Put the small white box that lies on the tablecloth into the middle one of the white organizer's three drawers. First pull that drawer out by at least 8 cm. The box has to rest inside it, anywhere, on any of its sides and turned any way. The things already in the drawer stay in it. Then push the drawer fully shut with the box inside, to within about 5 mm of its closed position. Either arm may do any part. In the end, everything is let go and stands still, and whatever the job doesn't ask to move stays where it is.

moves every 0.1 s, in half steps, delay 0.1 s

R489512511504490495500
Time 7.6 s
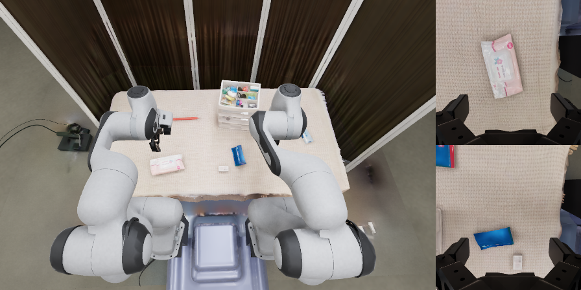C562 R554726378500600501499501400085e554642259 L429729377500600496499496400085e427641262

R476524521509480488500
R458544534514464479500
R449564542515452471500
R442578547517446467500
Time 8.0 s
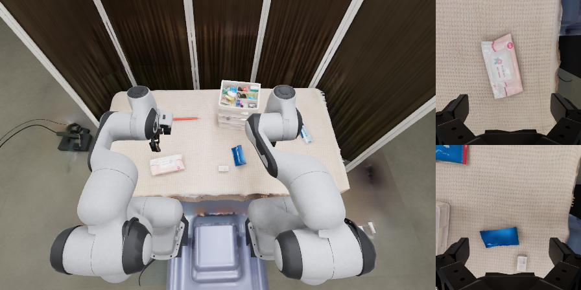C562 R550727382504600508508507401085e554642259 L429729377500600496499496400085e427641262

R441582548516444465500
R442582549516442465500
R442580552516442465500
R442580552516442468500
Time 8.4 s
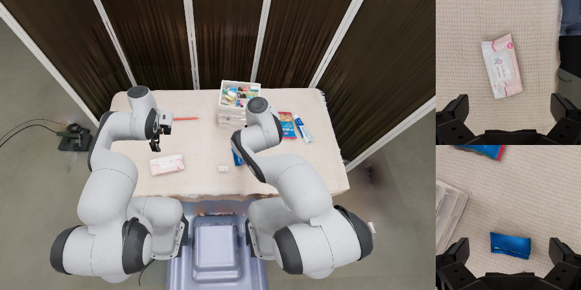C562 R541736389517596522535515408085e552639265 L429729377500600496499496400085e427641262

R439580552516444468500
R442580552516446468500
R443580554516448468500
R442582552517448469500
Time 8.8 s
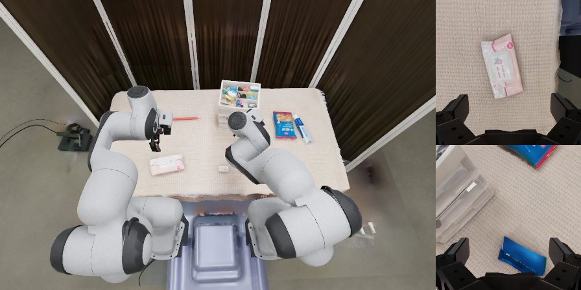C562 R531744398525589538563515424085e547636275 L429729377500600496499496400085e427641262

R439582552515448471500
R436580554515448473500
R431576561513448475500
R432568562511452479500
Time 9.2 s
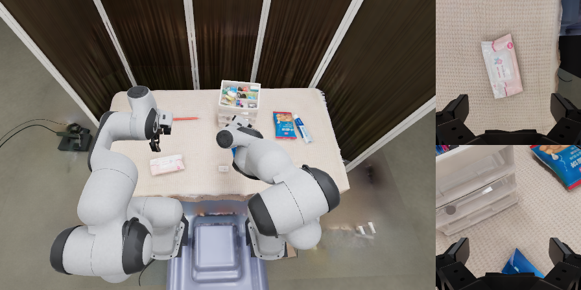C562 R524755404528579555584508446085e539635288 L429729377500600496499496400085e427641262

R431562561509456483500e545500654
R440552553509466488500
R448544544506474491500
R462534529502484496500
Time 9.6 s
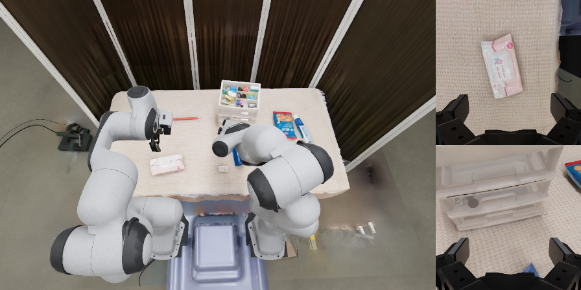C562 R517762411523571566594501466085e540635304 L429729377500600496499496400085e427641262

R473522518500492500500
R483514511
R488506507
R491504504
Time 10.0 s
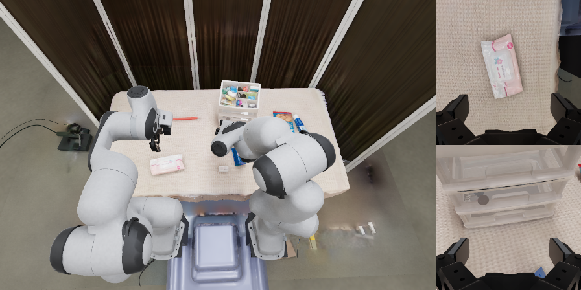C562 R514765413521571567595500470085e544635311 L429729377500600496499496400085e427641262

R492506503
R492506503
R494508502
R497506502
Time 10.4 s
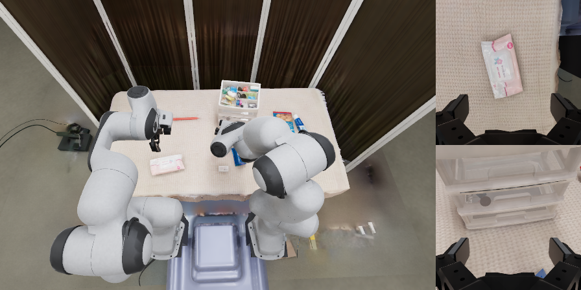C562 R513764413521570568596500471085e544635312 L429729377500600496499496400085e427641262

R498506501
hold
hold
hold
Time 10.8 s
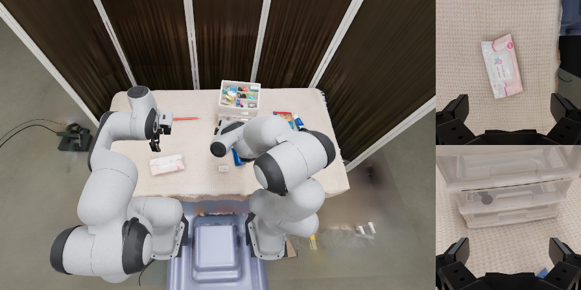C562 R513765413520571568596500471085e545636313 L429729377500600496499496400085e427641262

R503498500
R504498499
R504498499
R504498499
R503498500
R503498500
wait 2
R495510514500494500500
R488524527500490500500
R476548548500484500500
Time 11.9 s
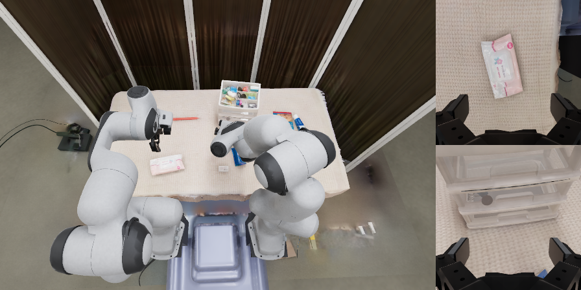C562 R513765414520570569596500472085e546636315 L429729377500600496499496400085e427641262

R467572566497482502500
R459590574492482503500
R455600580489482506500
R460592573491488504500
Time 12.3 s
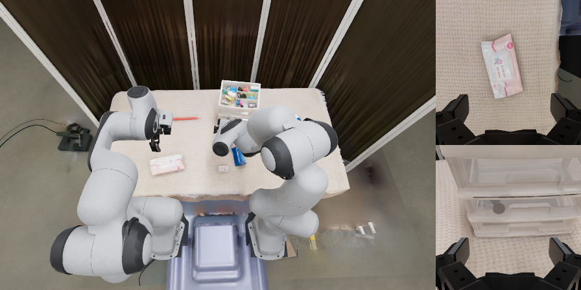C562 R510770423514568572598499481085e552640327 L429729377500600496499496400085e427641262

R465580567491490502500
R476558554493494500500
R482538546496494498500
R489520541498496497500
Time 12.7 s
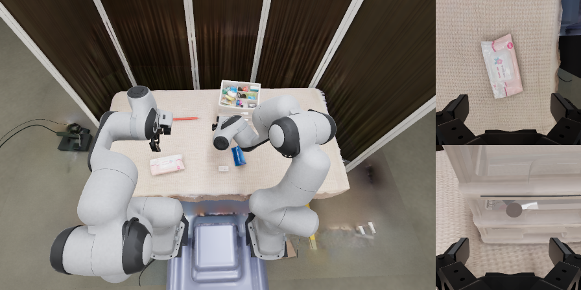C562 R507780432510570571599502484085e560649343 L429729377500600496499496400085e427641262

R492512536498496494500
R494508532498496494500
R493510528496496495500
R494512522496496495500
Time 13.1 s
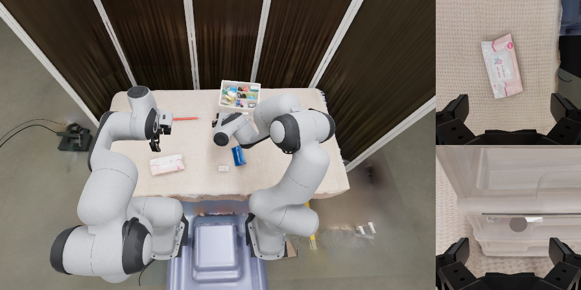C562 R507781438510570571599502484085e562652347 L429729377500600496499496400085e427641262

R495516519495496496500
R494516515495496496500
R491516512495496496500
R490516507495496496500
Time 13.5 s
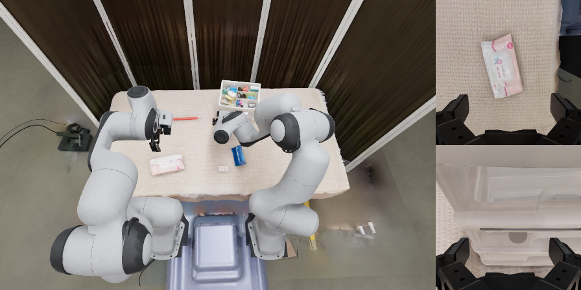C562 R508781441510569571599502484085e562653348 L429729377500600496499496400085e427641262

R488516504495496496500
R490514503495496496500
R490512500495496496500
R490512500495496496500
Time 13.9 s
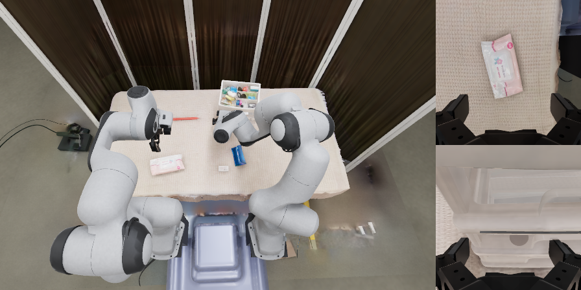C562 R508781441510569571599502484085e562654349 L429729377500600496499496400085e427641262

R490512500495496496500
R492512499
R494510499
R496506498
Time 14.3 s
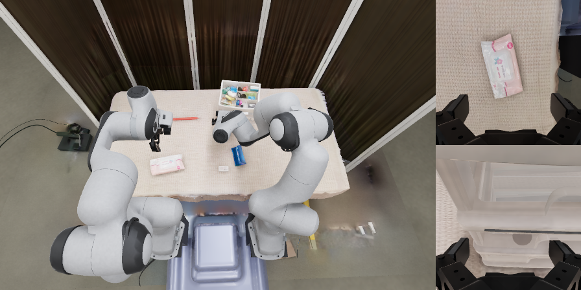C562 R507782441510570571599500486085e562654350 L429729377500600496499496400085e427641262

hold
hold
hold
R503498498
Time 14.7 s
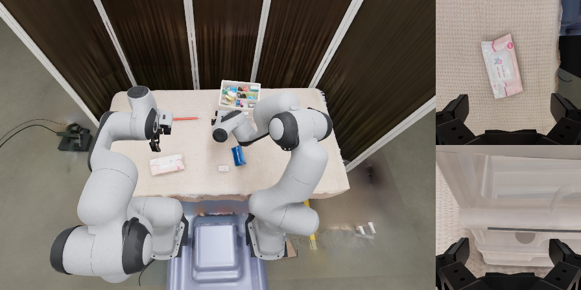C562 R506783442510571570599500486085e562655351 L429729377500600496499496400085e427641262

R503498498
R503498498
R503496498
R502496499
R502496499
R503496498
R502496499500500500471
R502496499500500500471
R503496498500500500472
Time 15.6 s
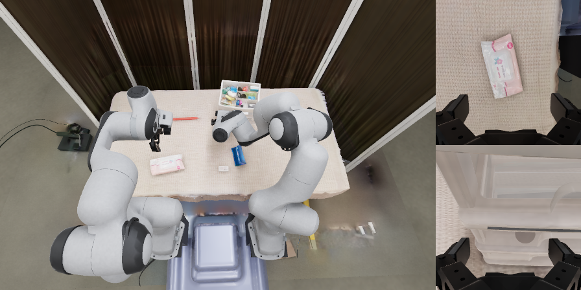C562 R506783441510571570599500486076e562655351 L429729377500600496499496400085e427641262

R503496500502500499488
R504498499502500499491
R503496500502500499491
R503496500502500499491
R503496500
R503496500
R503496500
R503496500
R503496500
R503496500
R503496490
R501496482
R498496464
R496496448
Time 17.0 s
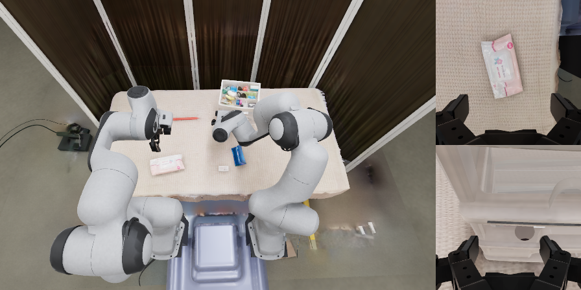C562 R506783441510571569599500486065e562655350 L429729377500600496499496400085e427641262

R493496422
R489496403
R486496390
R487496384
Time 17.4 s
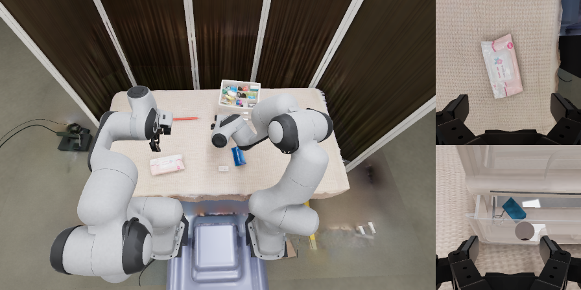C562 R505783432510572569599500486065e560651346 L429729377500600496499496400085e427641262

R488496396
R490496412
R493496432
R496496448
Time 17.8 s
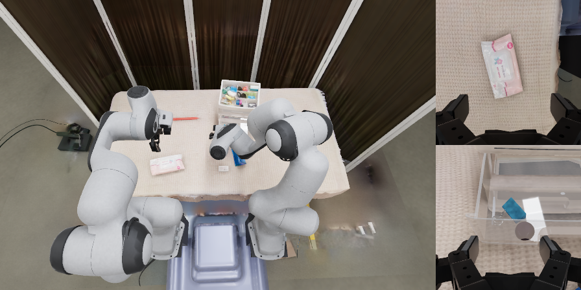C562 R503783418509571569599500487065e556647340 L429729377500600496499496400085e427641262

R496496468
R497496480
R499496488
R498496491
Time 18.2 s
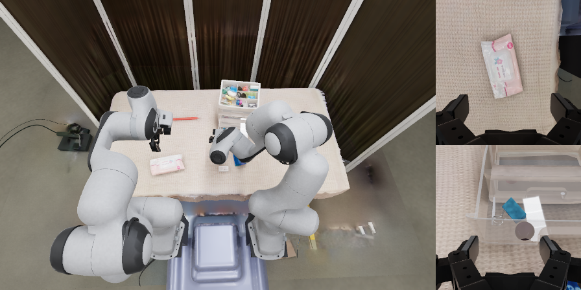C562 R503783414509571569599500487065e555645338 L429729377500600496499496400085e427641262

R498496491
R498496491
R498496494
R499496496
R500496497
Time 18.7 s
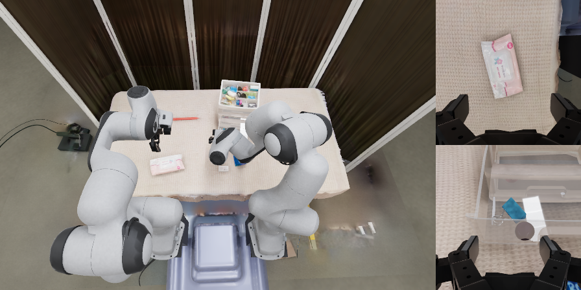C562 R502783413509571569599500487065e554645337 L429729377500600496499496400085e427641262

R501496502
R502496503
R502496503
R504496505
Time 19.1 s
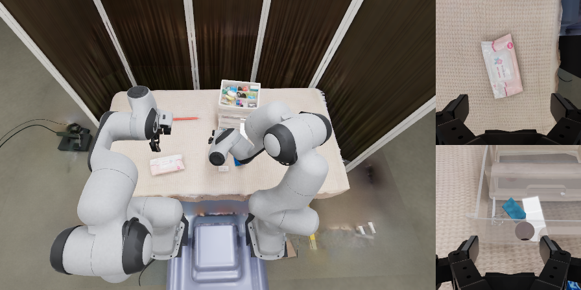C562 R502783412510571570599500486065e554645337 L429729377500600496499496400085e427641262

R504496505
R502498503
R502498503
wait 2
R502500503500500500520
R501500502500500500520
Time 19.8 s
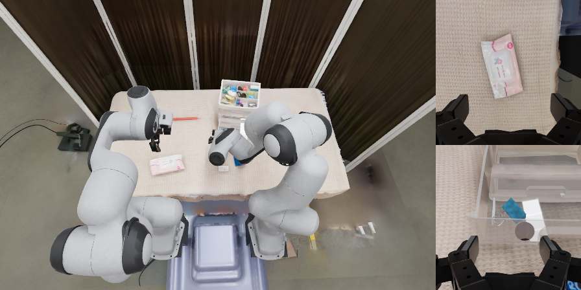C562 R502782413510571570599500486065e554644337 L429729377500600496499496400085e427641262

R501500502500500500520
R496504495497500502510
R491510492
R490510493495498504500
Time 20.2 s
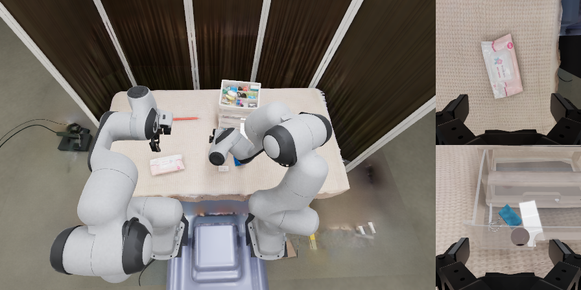C562 R504781414512569571599499485085e553644336 L429729377500600496499496400085e427641262

R490510493495498504500
R490510493
R491510494
R493508498
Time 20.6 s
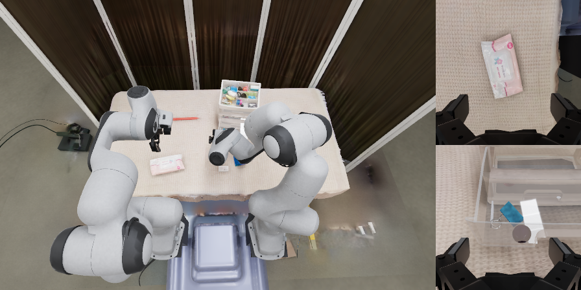C562 R503782413511570570599499486085e553644336 L429729377500600496499496400085e427641262

R496508501
R496506485
R494504469
R491502449497500502500
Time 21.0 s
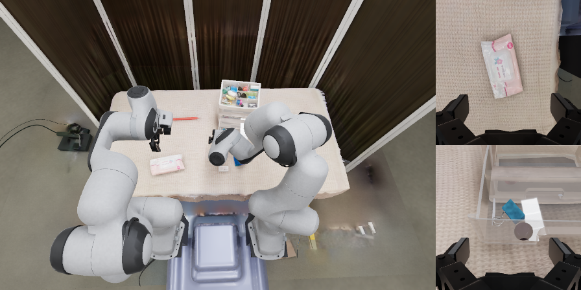C562 R502782412510571570599499486085e553644336 L429729377500600496499496400085e427641262

R492496433497498502500
R496490420491496502500
R503484412487494500500
R513482392482492499500
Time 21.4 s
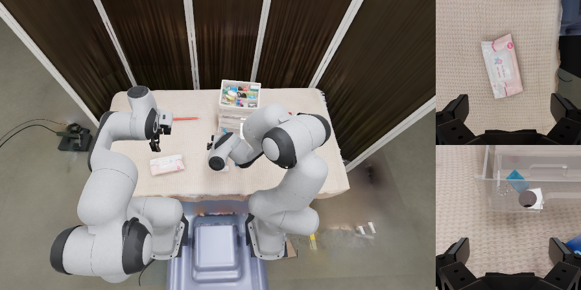C562 R500785402507576565599501487085e552643333 L429729377500600496499496400085e427641262

R522480377476488498500
R528482373474486495500
R534484376475486494500
R533484399481488492500
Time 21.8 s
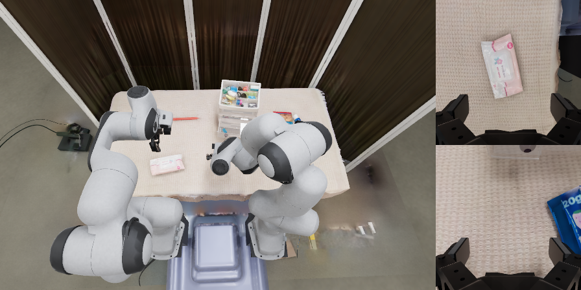C562 R499785383501586552600504492085e547638321 L429729377500600496499496400085e427641262

R531488419487490493500
R526490442491492492500
R523492457495492494500
R517494477498494494500
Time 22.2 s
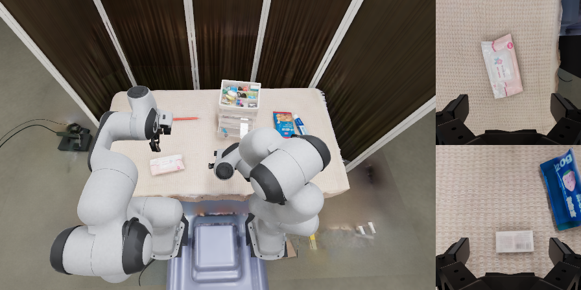C562 R501784370499590543600503496085e541635308 L429729377500600496499496400085e427641262

R514494489501494494500
R510496497502496493500
R508496501504496495500
R508496501504496495500
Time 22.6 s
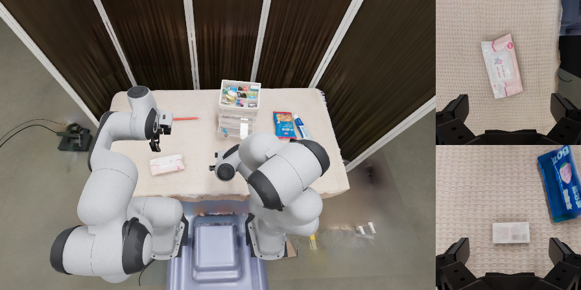C562 R502784368499591541600502496085e539635304 L429729377500600496499496400085e427641262

R508496501504496495500
R508496501502496496500
R508496501
R507498502
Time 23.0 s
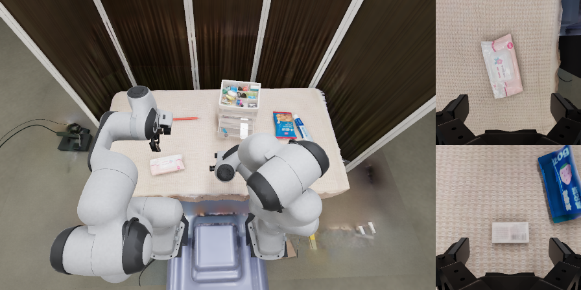C562 R502784368500591542600501498085e539635303 L429729377500600496499496400085e427641262

R504498502
hold
hold
hold
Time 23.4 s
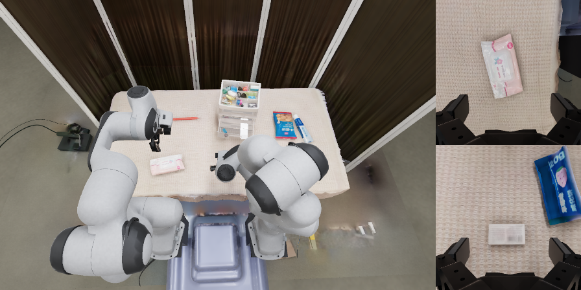C562 R503783368501590543600500498085e538635302 L429729377500600496499496400085e427641262

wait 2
R498518504
R497534510
R495550514
R486562518
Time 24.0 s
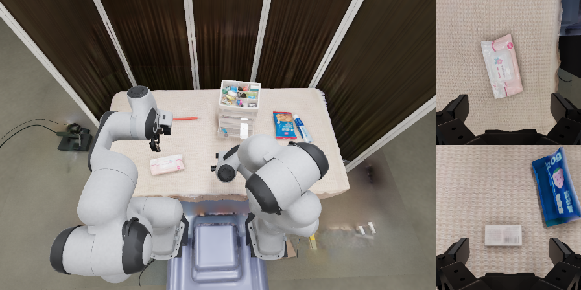C562 R505784368503590544600498499085e539635304 L429729377500600496499496400085e427641262

R473564521495502506500
R467562523494502509500
R467556523494502512500
R473548521496502511500
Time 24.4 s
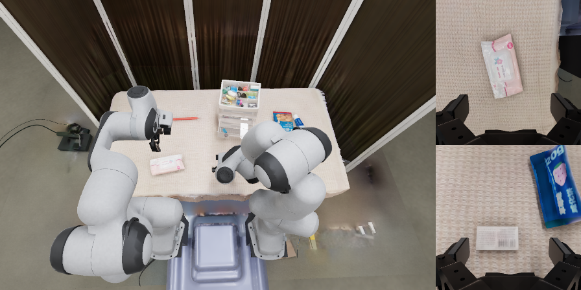C562 R505791370505590544600495499085e545637317 L429729377500600496499496400085e427641262

R477542520496502511500
R480536520499502508500
R482530519499502508500
R483528518500502507500
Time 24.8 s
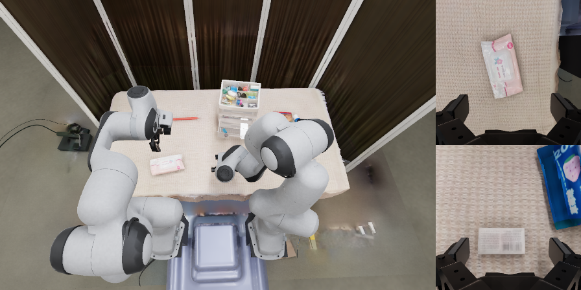C562 R504795371503591542600497499085e550640327 L429729377500600496499496400085e427641262

R484524515500500507500
R484520515500500507500
R483518513500502507500
R483516513502502506500
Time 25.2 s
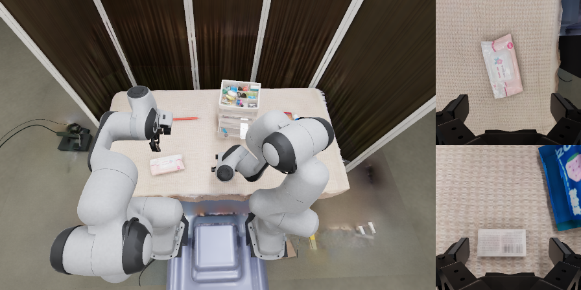C562 R504796371503591542600497499085e552641330 L429729377500600496499496400085e427641262

R484516512502502506500
R484516512502502506500
R483516508
R484516499
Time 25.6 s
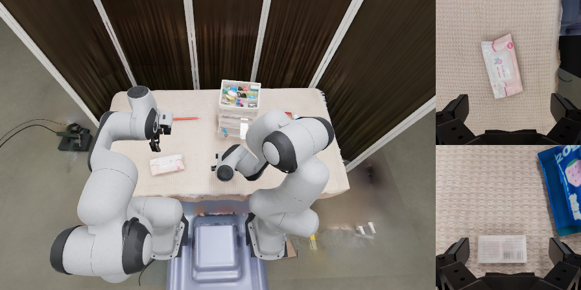C562 R504796374503590544600498498085e552641331 L429729377500600496499496400085e427641262

R487514493
R491510492
R495504494
hold
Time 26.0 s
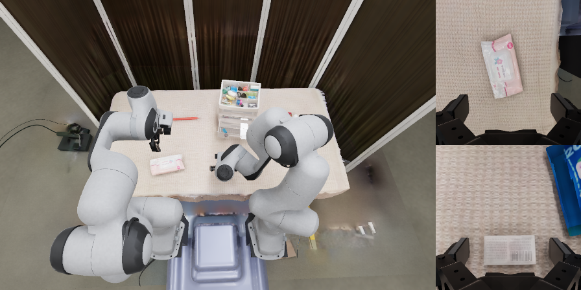C562 R502798373501591542600500498085e554644335 L429729377500600496499496400085e427641262

R503496500
R504494502
R505494504
R505494504
R505494504
R505494504
R505494504
R504494502
R504494502502500499460
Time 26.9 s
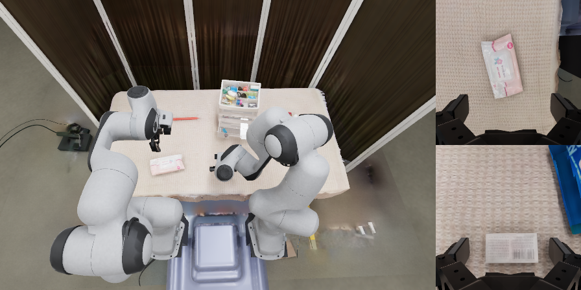C562 R502799373500591542600501498085e554644336 L429729377500600496499496400085e427641262

R504496502502500499460
R503496498500500500460
R502498496500500500460
R501500494497500500460
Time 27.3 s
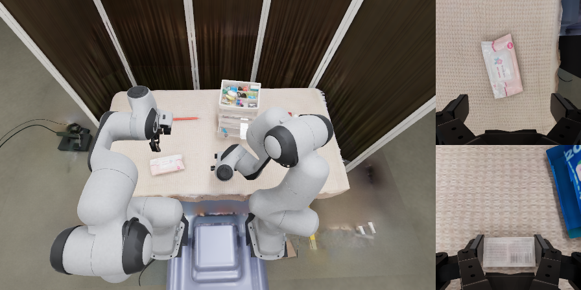C562 R502798374501590543600500498052e554644335 L429729377500600496499496400085e427641262

R501500492497500500460
R501502492497500500460
R502502493
R501500494
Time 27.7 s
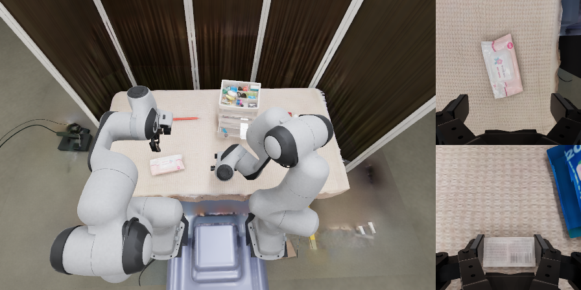C562 R502798374501590543600500498052e554643335 L429729377500600496499496400085e427641262

R502500496
hold
hold
hold
R502486499
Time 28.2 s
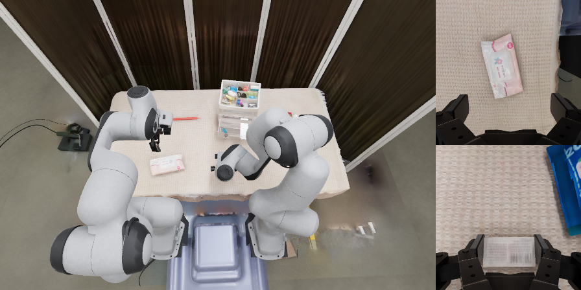C562 R502798373501591542600500498052e554643334 L429729377500600496499496400085e427641262

R500472497
R502448499
R505430504503500498490
R516408521506506498490
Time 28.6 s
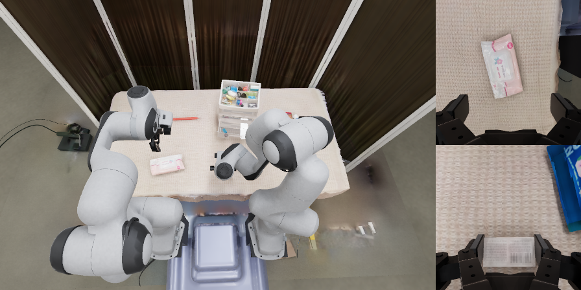C562 R501795372500592540600502497052e551641329 L429729377500600496499496400085e427641262

R529394538506510495490
R545388566508512494490
R557386587510514493490e454482331
R567384600508516494490e498490368
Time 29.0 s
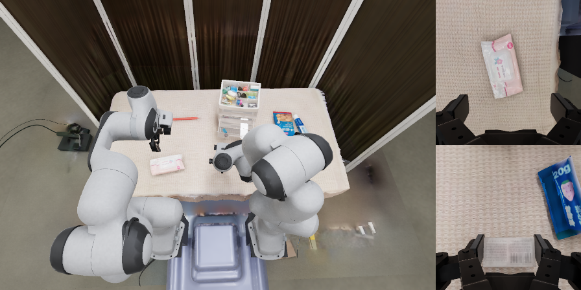C562 R502781377502592539600502491052e542635308 L429729377500600496499496400085e427641262

R565384604505518496490e532492407
R561398609502518499490e546492458
R562420611498518497490
R563464615495518496490
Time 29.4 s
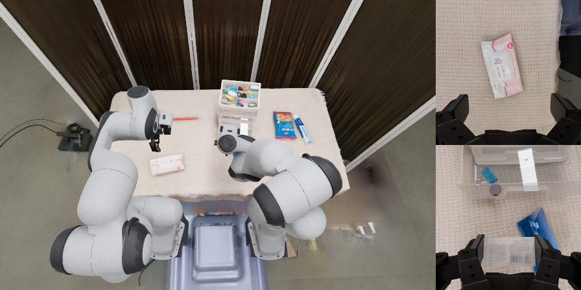C562 R510763394506589544598503482052e543634293 L429729377500600496499496400085e427641262

R564500623491518494490
R558530622488516497490
R555550624485512497490
R547568610485508497490
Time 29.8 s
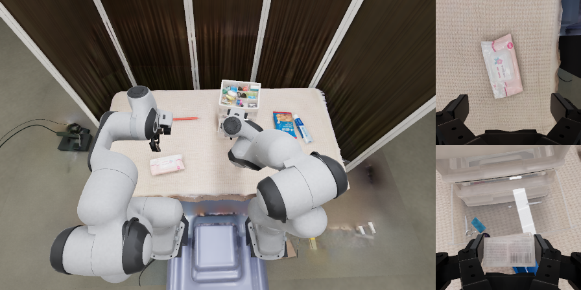C562 R518754410511588547596503472052e546634297 L429729377500600496499496400085e427641262

R540580598485504497490
R529598571486502498490
R520610550488502497490
R514614532489502499490
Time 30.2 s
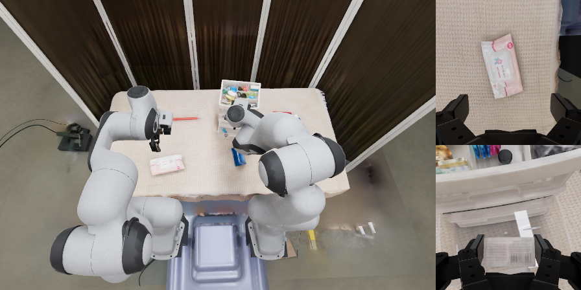C562 R523758422512589545595502470052e549635312 L429729377500600496499496400085e427641262

R510614523489502499490
R509602518492500499490
R508592517492500499490
R507582515492500499490
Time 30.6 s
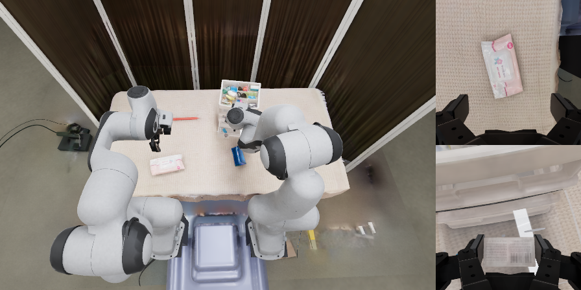C562 R524768424512589543595502469052e551638323 L429729377500600496499496400085e427641262

R507574515493500498490
R507566515494498499490
R507562512
R509556511493498498490
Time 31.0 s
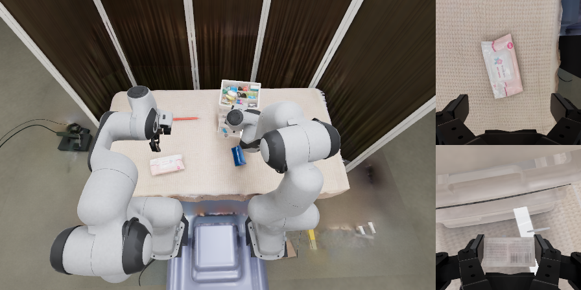C562 R524773425512590543595502469052e552640327 L429729377500600496499496400085e427641262

R509552508493500498490
R509548508493500498490
R509546508495500496490
R509546508495500496490
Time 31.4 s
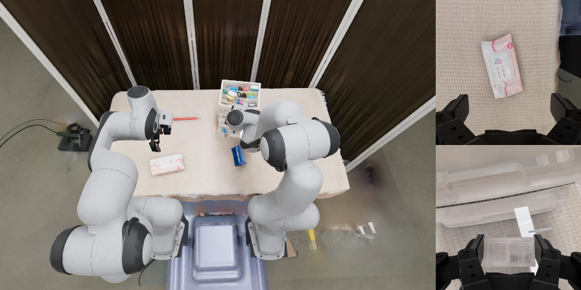C562 R524774425512590542595502469052e552640329 L429729377500600496499496400085e427641262

R510546507495500496490
R509546506493500498490
R507542502493500498490
R503534498
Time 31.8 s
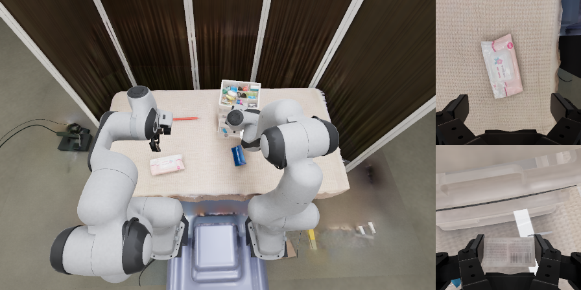C562 R525776426513590542595501469052e553641331 L429729377500600496499496400085e427641262

R500520497
R499506496
R500494497
R500494493
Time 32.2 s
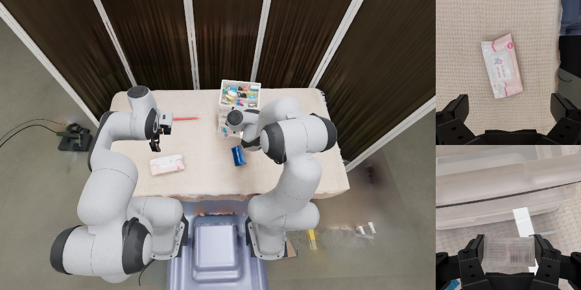C562 R525780427513591540595500469052e553643335 L429729377500600496499496400085e427641262

R500494493
R502494493
R502494493
R502494493
R502494493
R502494493
R502494493
R502494493500500500519
R504494495500500500519
R502494496500500500519
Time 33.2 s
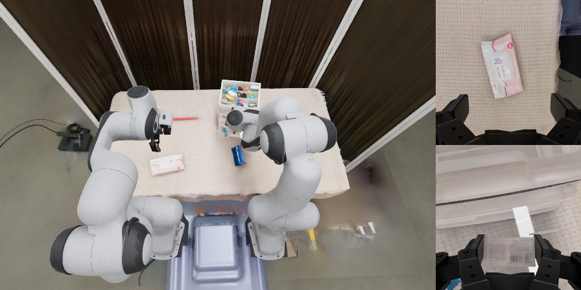C562 R525780426513591540595500470054e553643335 L429729377500600496499496400085e427641262

R502496499500500500513
hold
hold
hold
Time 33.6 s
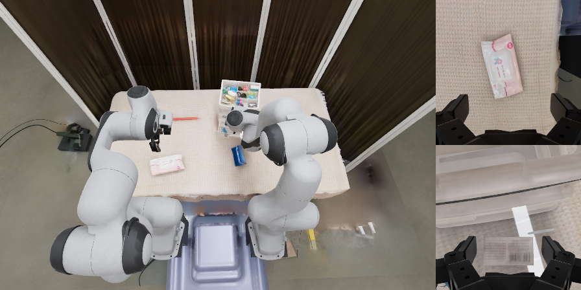C562 R525779426513590541595500470070e553643334 L429729377500600496499496400085e427641262

hold
hold
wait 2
R496492498
R492480493
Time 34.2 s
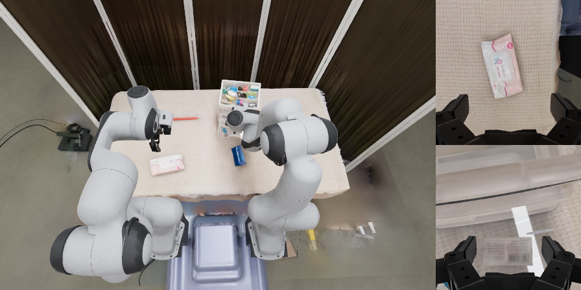C562 R525779426513591540595500469070e553643333 L429729377500600496499496400085e427641262

R490458487
R491440484
R484418469511498494500
R478404454521498491500
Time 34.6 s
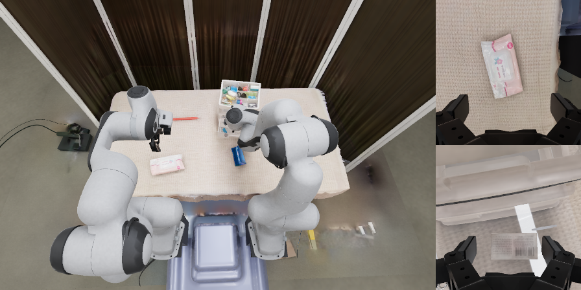C562 R523775425512591539595501469070e552641330 L429729377500600496499496400085e427641262

R461424429529500488500
R448446409535502486500
R435474396533492490500
R427492392528482494500
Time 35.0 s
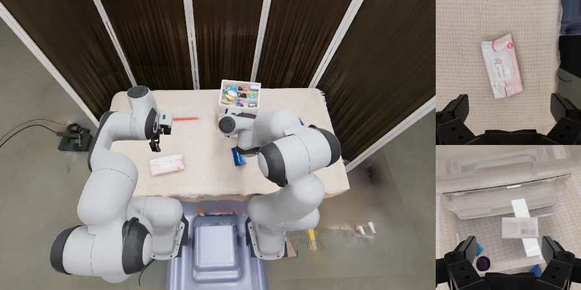C562 R516766416516585550595500470070e548636317 L429729377500600496499496400085e427641262

R445526421522474496500
R464554450519474495500
R483562488514480499500
R487568515508486501500
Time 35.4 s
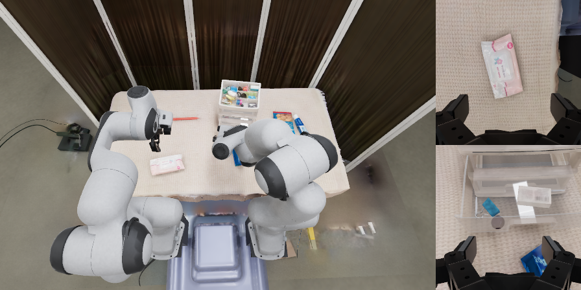C562 R509769403513578562598499481070e545635311 L429729377500600496499496400085e427641262

R486558534502490503500
R482546546498494504500
R480530556498496507500
R485520562499496506500
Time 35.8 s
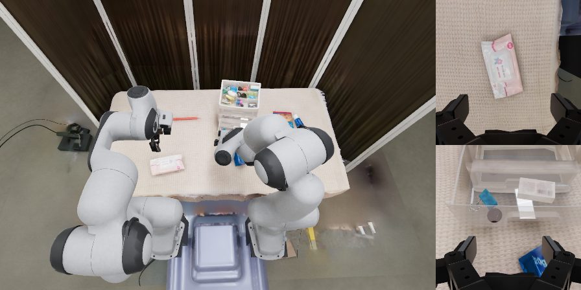C562 R510776404512576564599498485070e545637317 L429729377500600496499496400085e427641262

R489516568499496506500
R493516570500496503500
R495516582498494504500
R498518592497494502500
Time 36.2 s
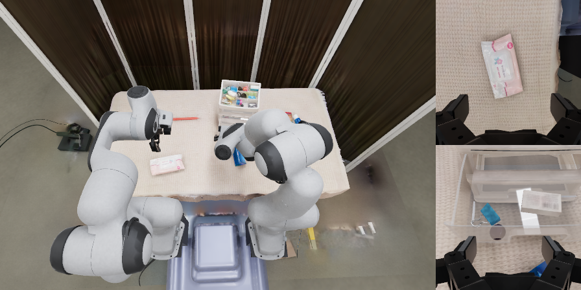C562 R510775411511576564599499484070e546638323 L429729377500600496499496400085e427641262

R499518601497494502500
R499520604497492502500
R496522596495494504500
R494524588495494504500
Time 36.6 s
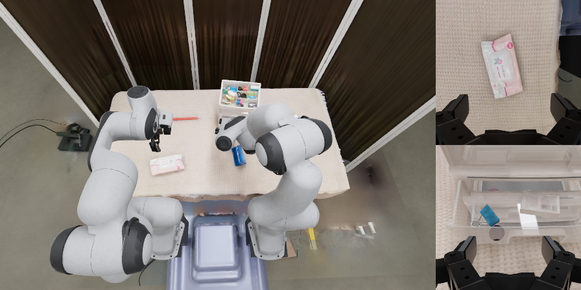C562 R512775422512575565599498484070e548641329 L429729377500600496499496400085e427641262

R493524573496494505500
R490524563496494505500
R490522553495494504500
R491520547495494504500
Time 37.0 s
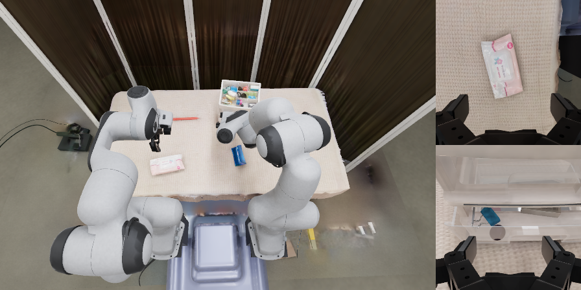C562 R513775431512575565599499484070e550643335 L429729377500600496499496400085e427641262

R490520540495494504500
R491520537495494504500
R490520533495494504500
R491520532495496504500
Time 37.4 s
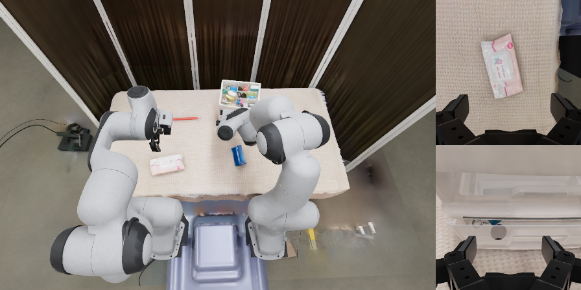C562 R513775434511575565599498485070e550645337 L429729377500600496499496400085e427641262

R491520527495496504500
R490520523495496504500
R490520520495496504500
R491518517495496504500
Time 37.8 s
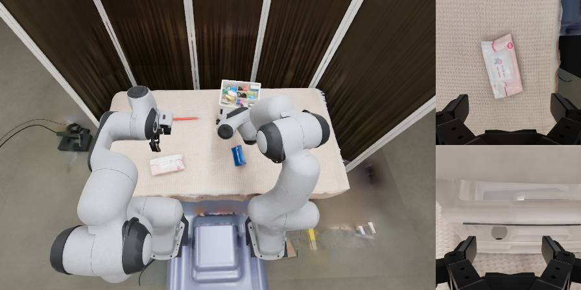C562 R513776436511575565599498485070e551645338 L429729377500600496499496400085e427641262

R491518517495496504500
R491518517495496504500
R492518516495496504500
R494516512
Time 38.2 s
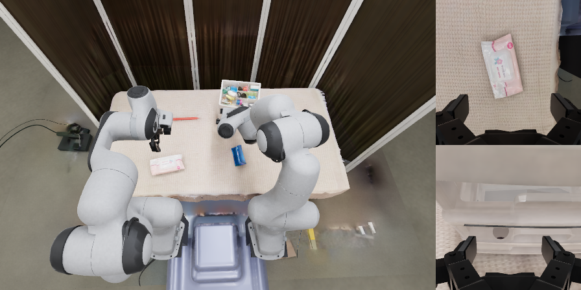C562 R513776437510576564599499486070e551646339 L429729377500600496499496400085e427641262

R495510506
R496504505
hold
R498494497
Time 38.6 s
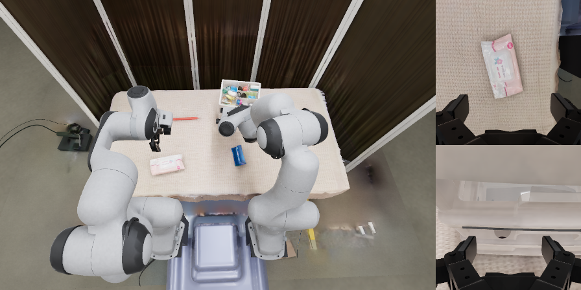C562 R512779439508577563599500487070e551648342 L429729377500600496499496400085e427641262

R498492494
R501492494
R504492495
R505492496
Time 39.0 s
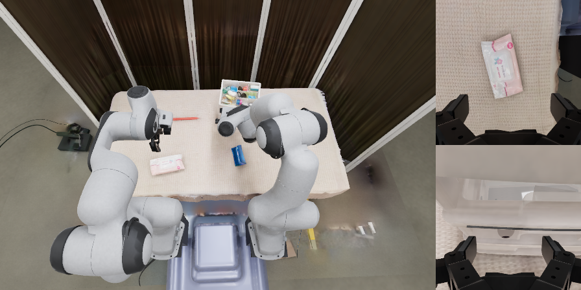C562 R511779439508577563599500487070e551648342 L429729377500600496499496400085e427641262

R505492496
R504492495
R504492495
R504492495
R504494495
R504494495
R504494495
R502496496
hold
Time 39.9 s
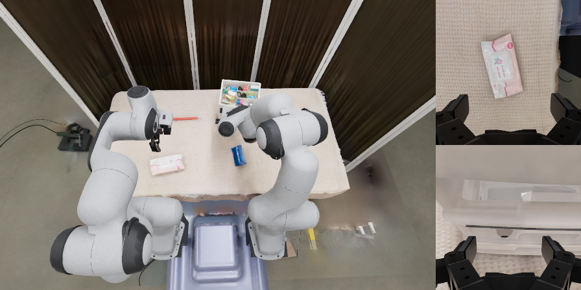C562 R512778438508577563599500487070e551647341 L429729377500600496499496400085e427641262

hold
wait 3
R499498488
R498496474
R498484448500500500515
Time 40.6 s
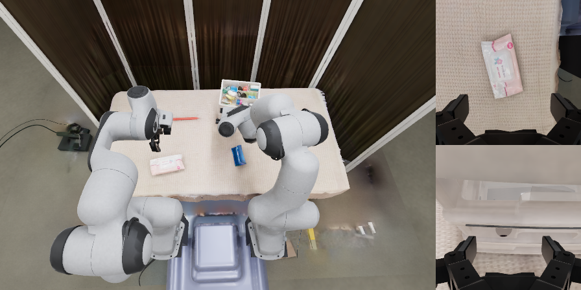C562 R512778438508577563599500487070e551647340 L429729377500600496499496400085e427641262

R498472428500500500515
R498460416502500499514
R500450412
R502452420
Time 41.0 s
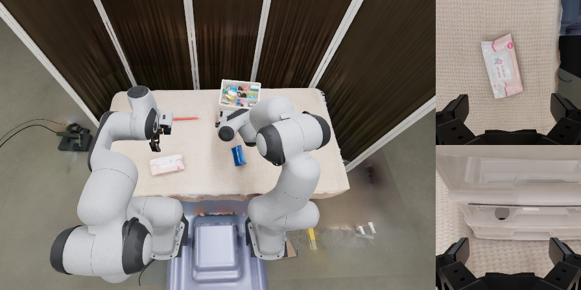C562 R511775430508577564599500487085e550643334 L429729377500600496499496400085e427641262

R502458430
R502472453
R501486472
R498498484
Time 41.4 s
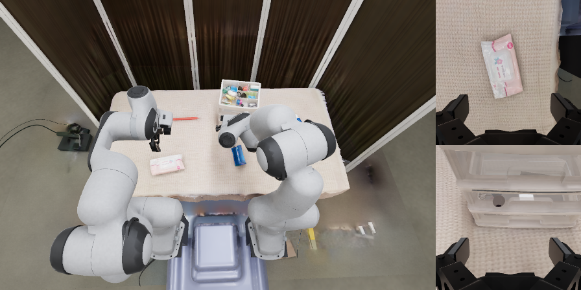C562 R512768421509576565599499487085e548638323 L429729377500600496499496400085e427641262

R494504492
R492508493
R492506496
R492506496
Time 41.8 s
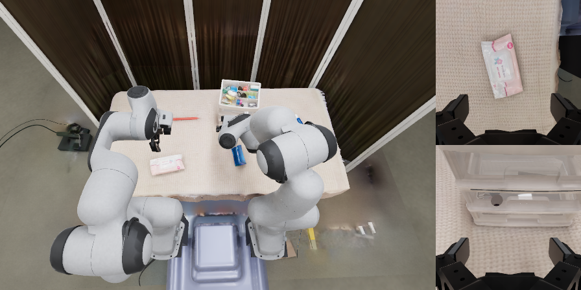C562 R513768420509575565599500486085e548638321 L429729377500600496499496400085e427641262

R495506496
R499506498
R501506502
R504504502
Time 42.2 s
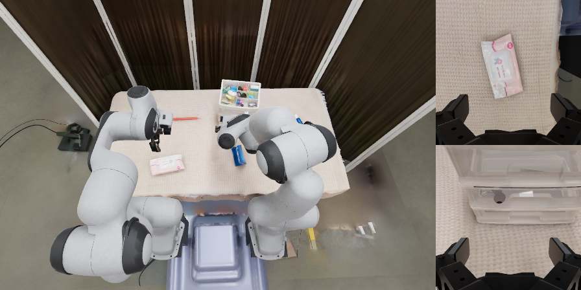C562 R511768419509576564599500486085e548638321 L429729377500600496499496400085e427641262

R502504503
R501504502
R498504501
R497504502
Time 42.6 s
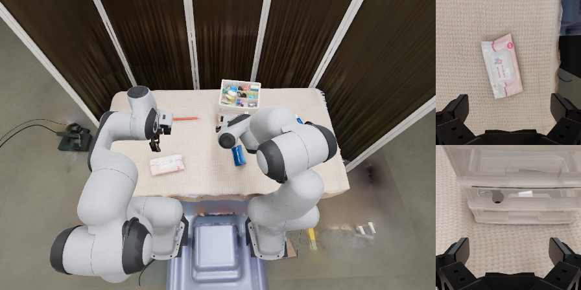C562 R512768419509576564599500486085e548638321 L429729377500600496499496400085e427641262

R497504502
R498504501
R498504501
R500502503
hold
R498498504
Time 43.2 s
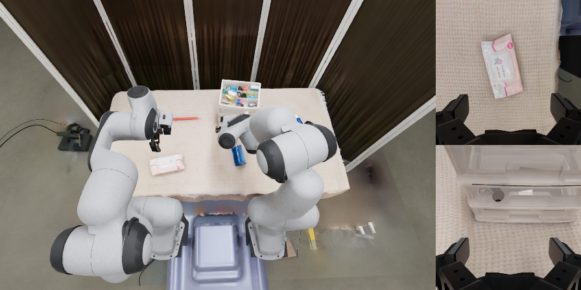C562 R512769419509577564599500487085e548638321 L429729377500600496499496400085e427641262

R498498504
R498498504
R498498504
R498498504
R498498504
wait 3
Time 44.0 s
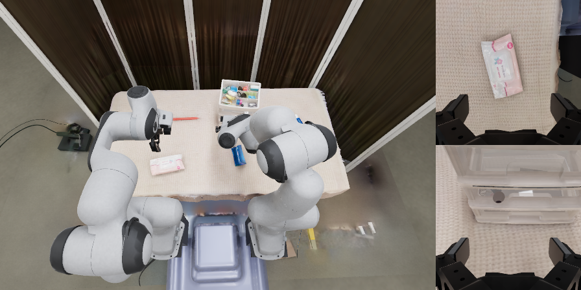C562 R512768419509576564599500486085e548638322 L429729377500600496499496400085e427641262

hold
hold
hold
hold
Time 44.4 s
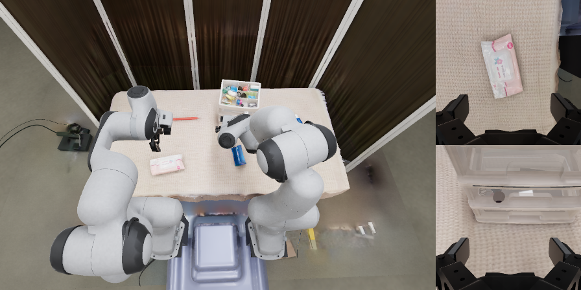C562 R512769419509577564599500486085e548638322 L429729377500600496499496400085e427641262

done
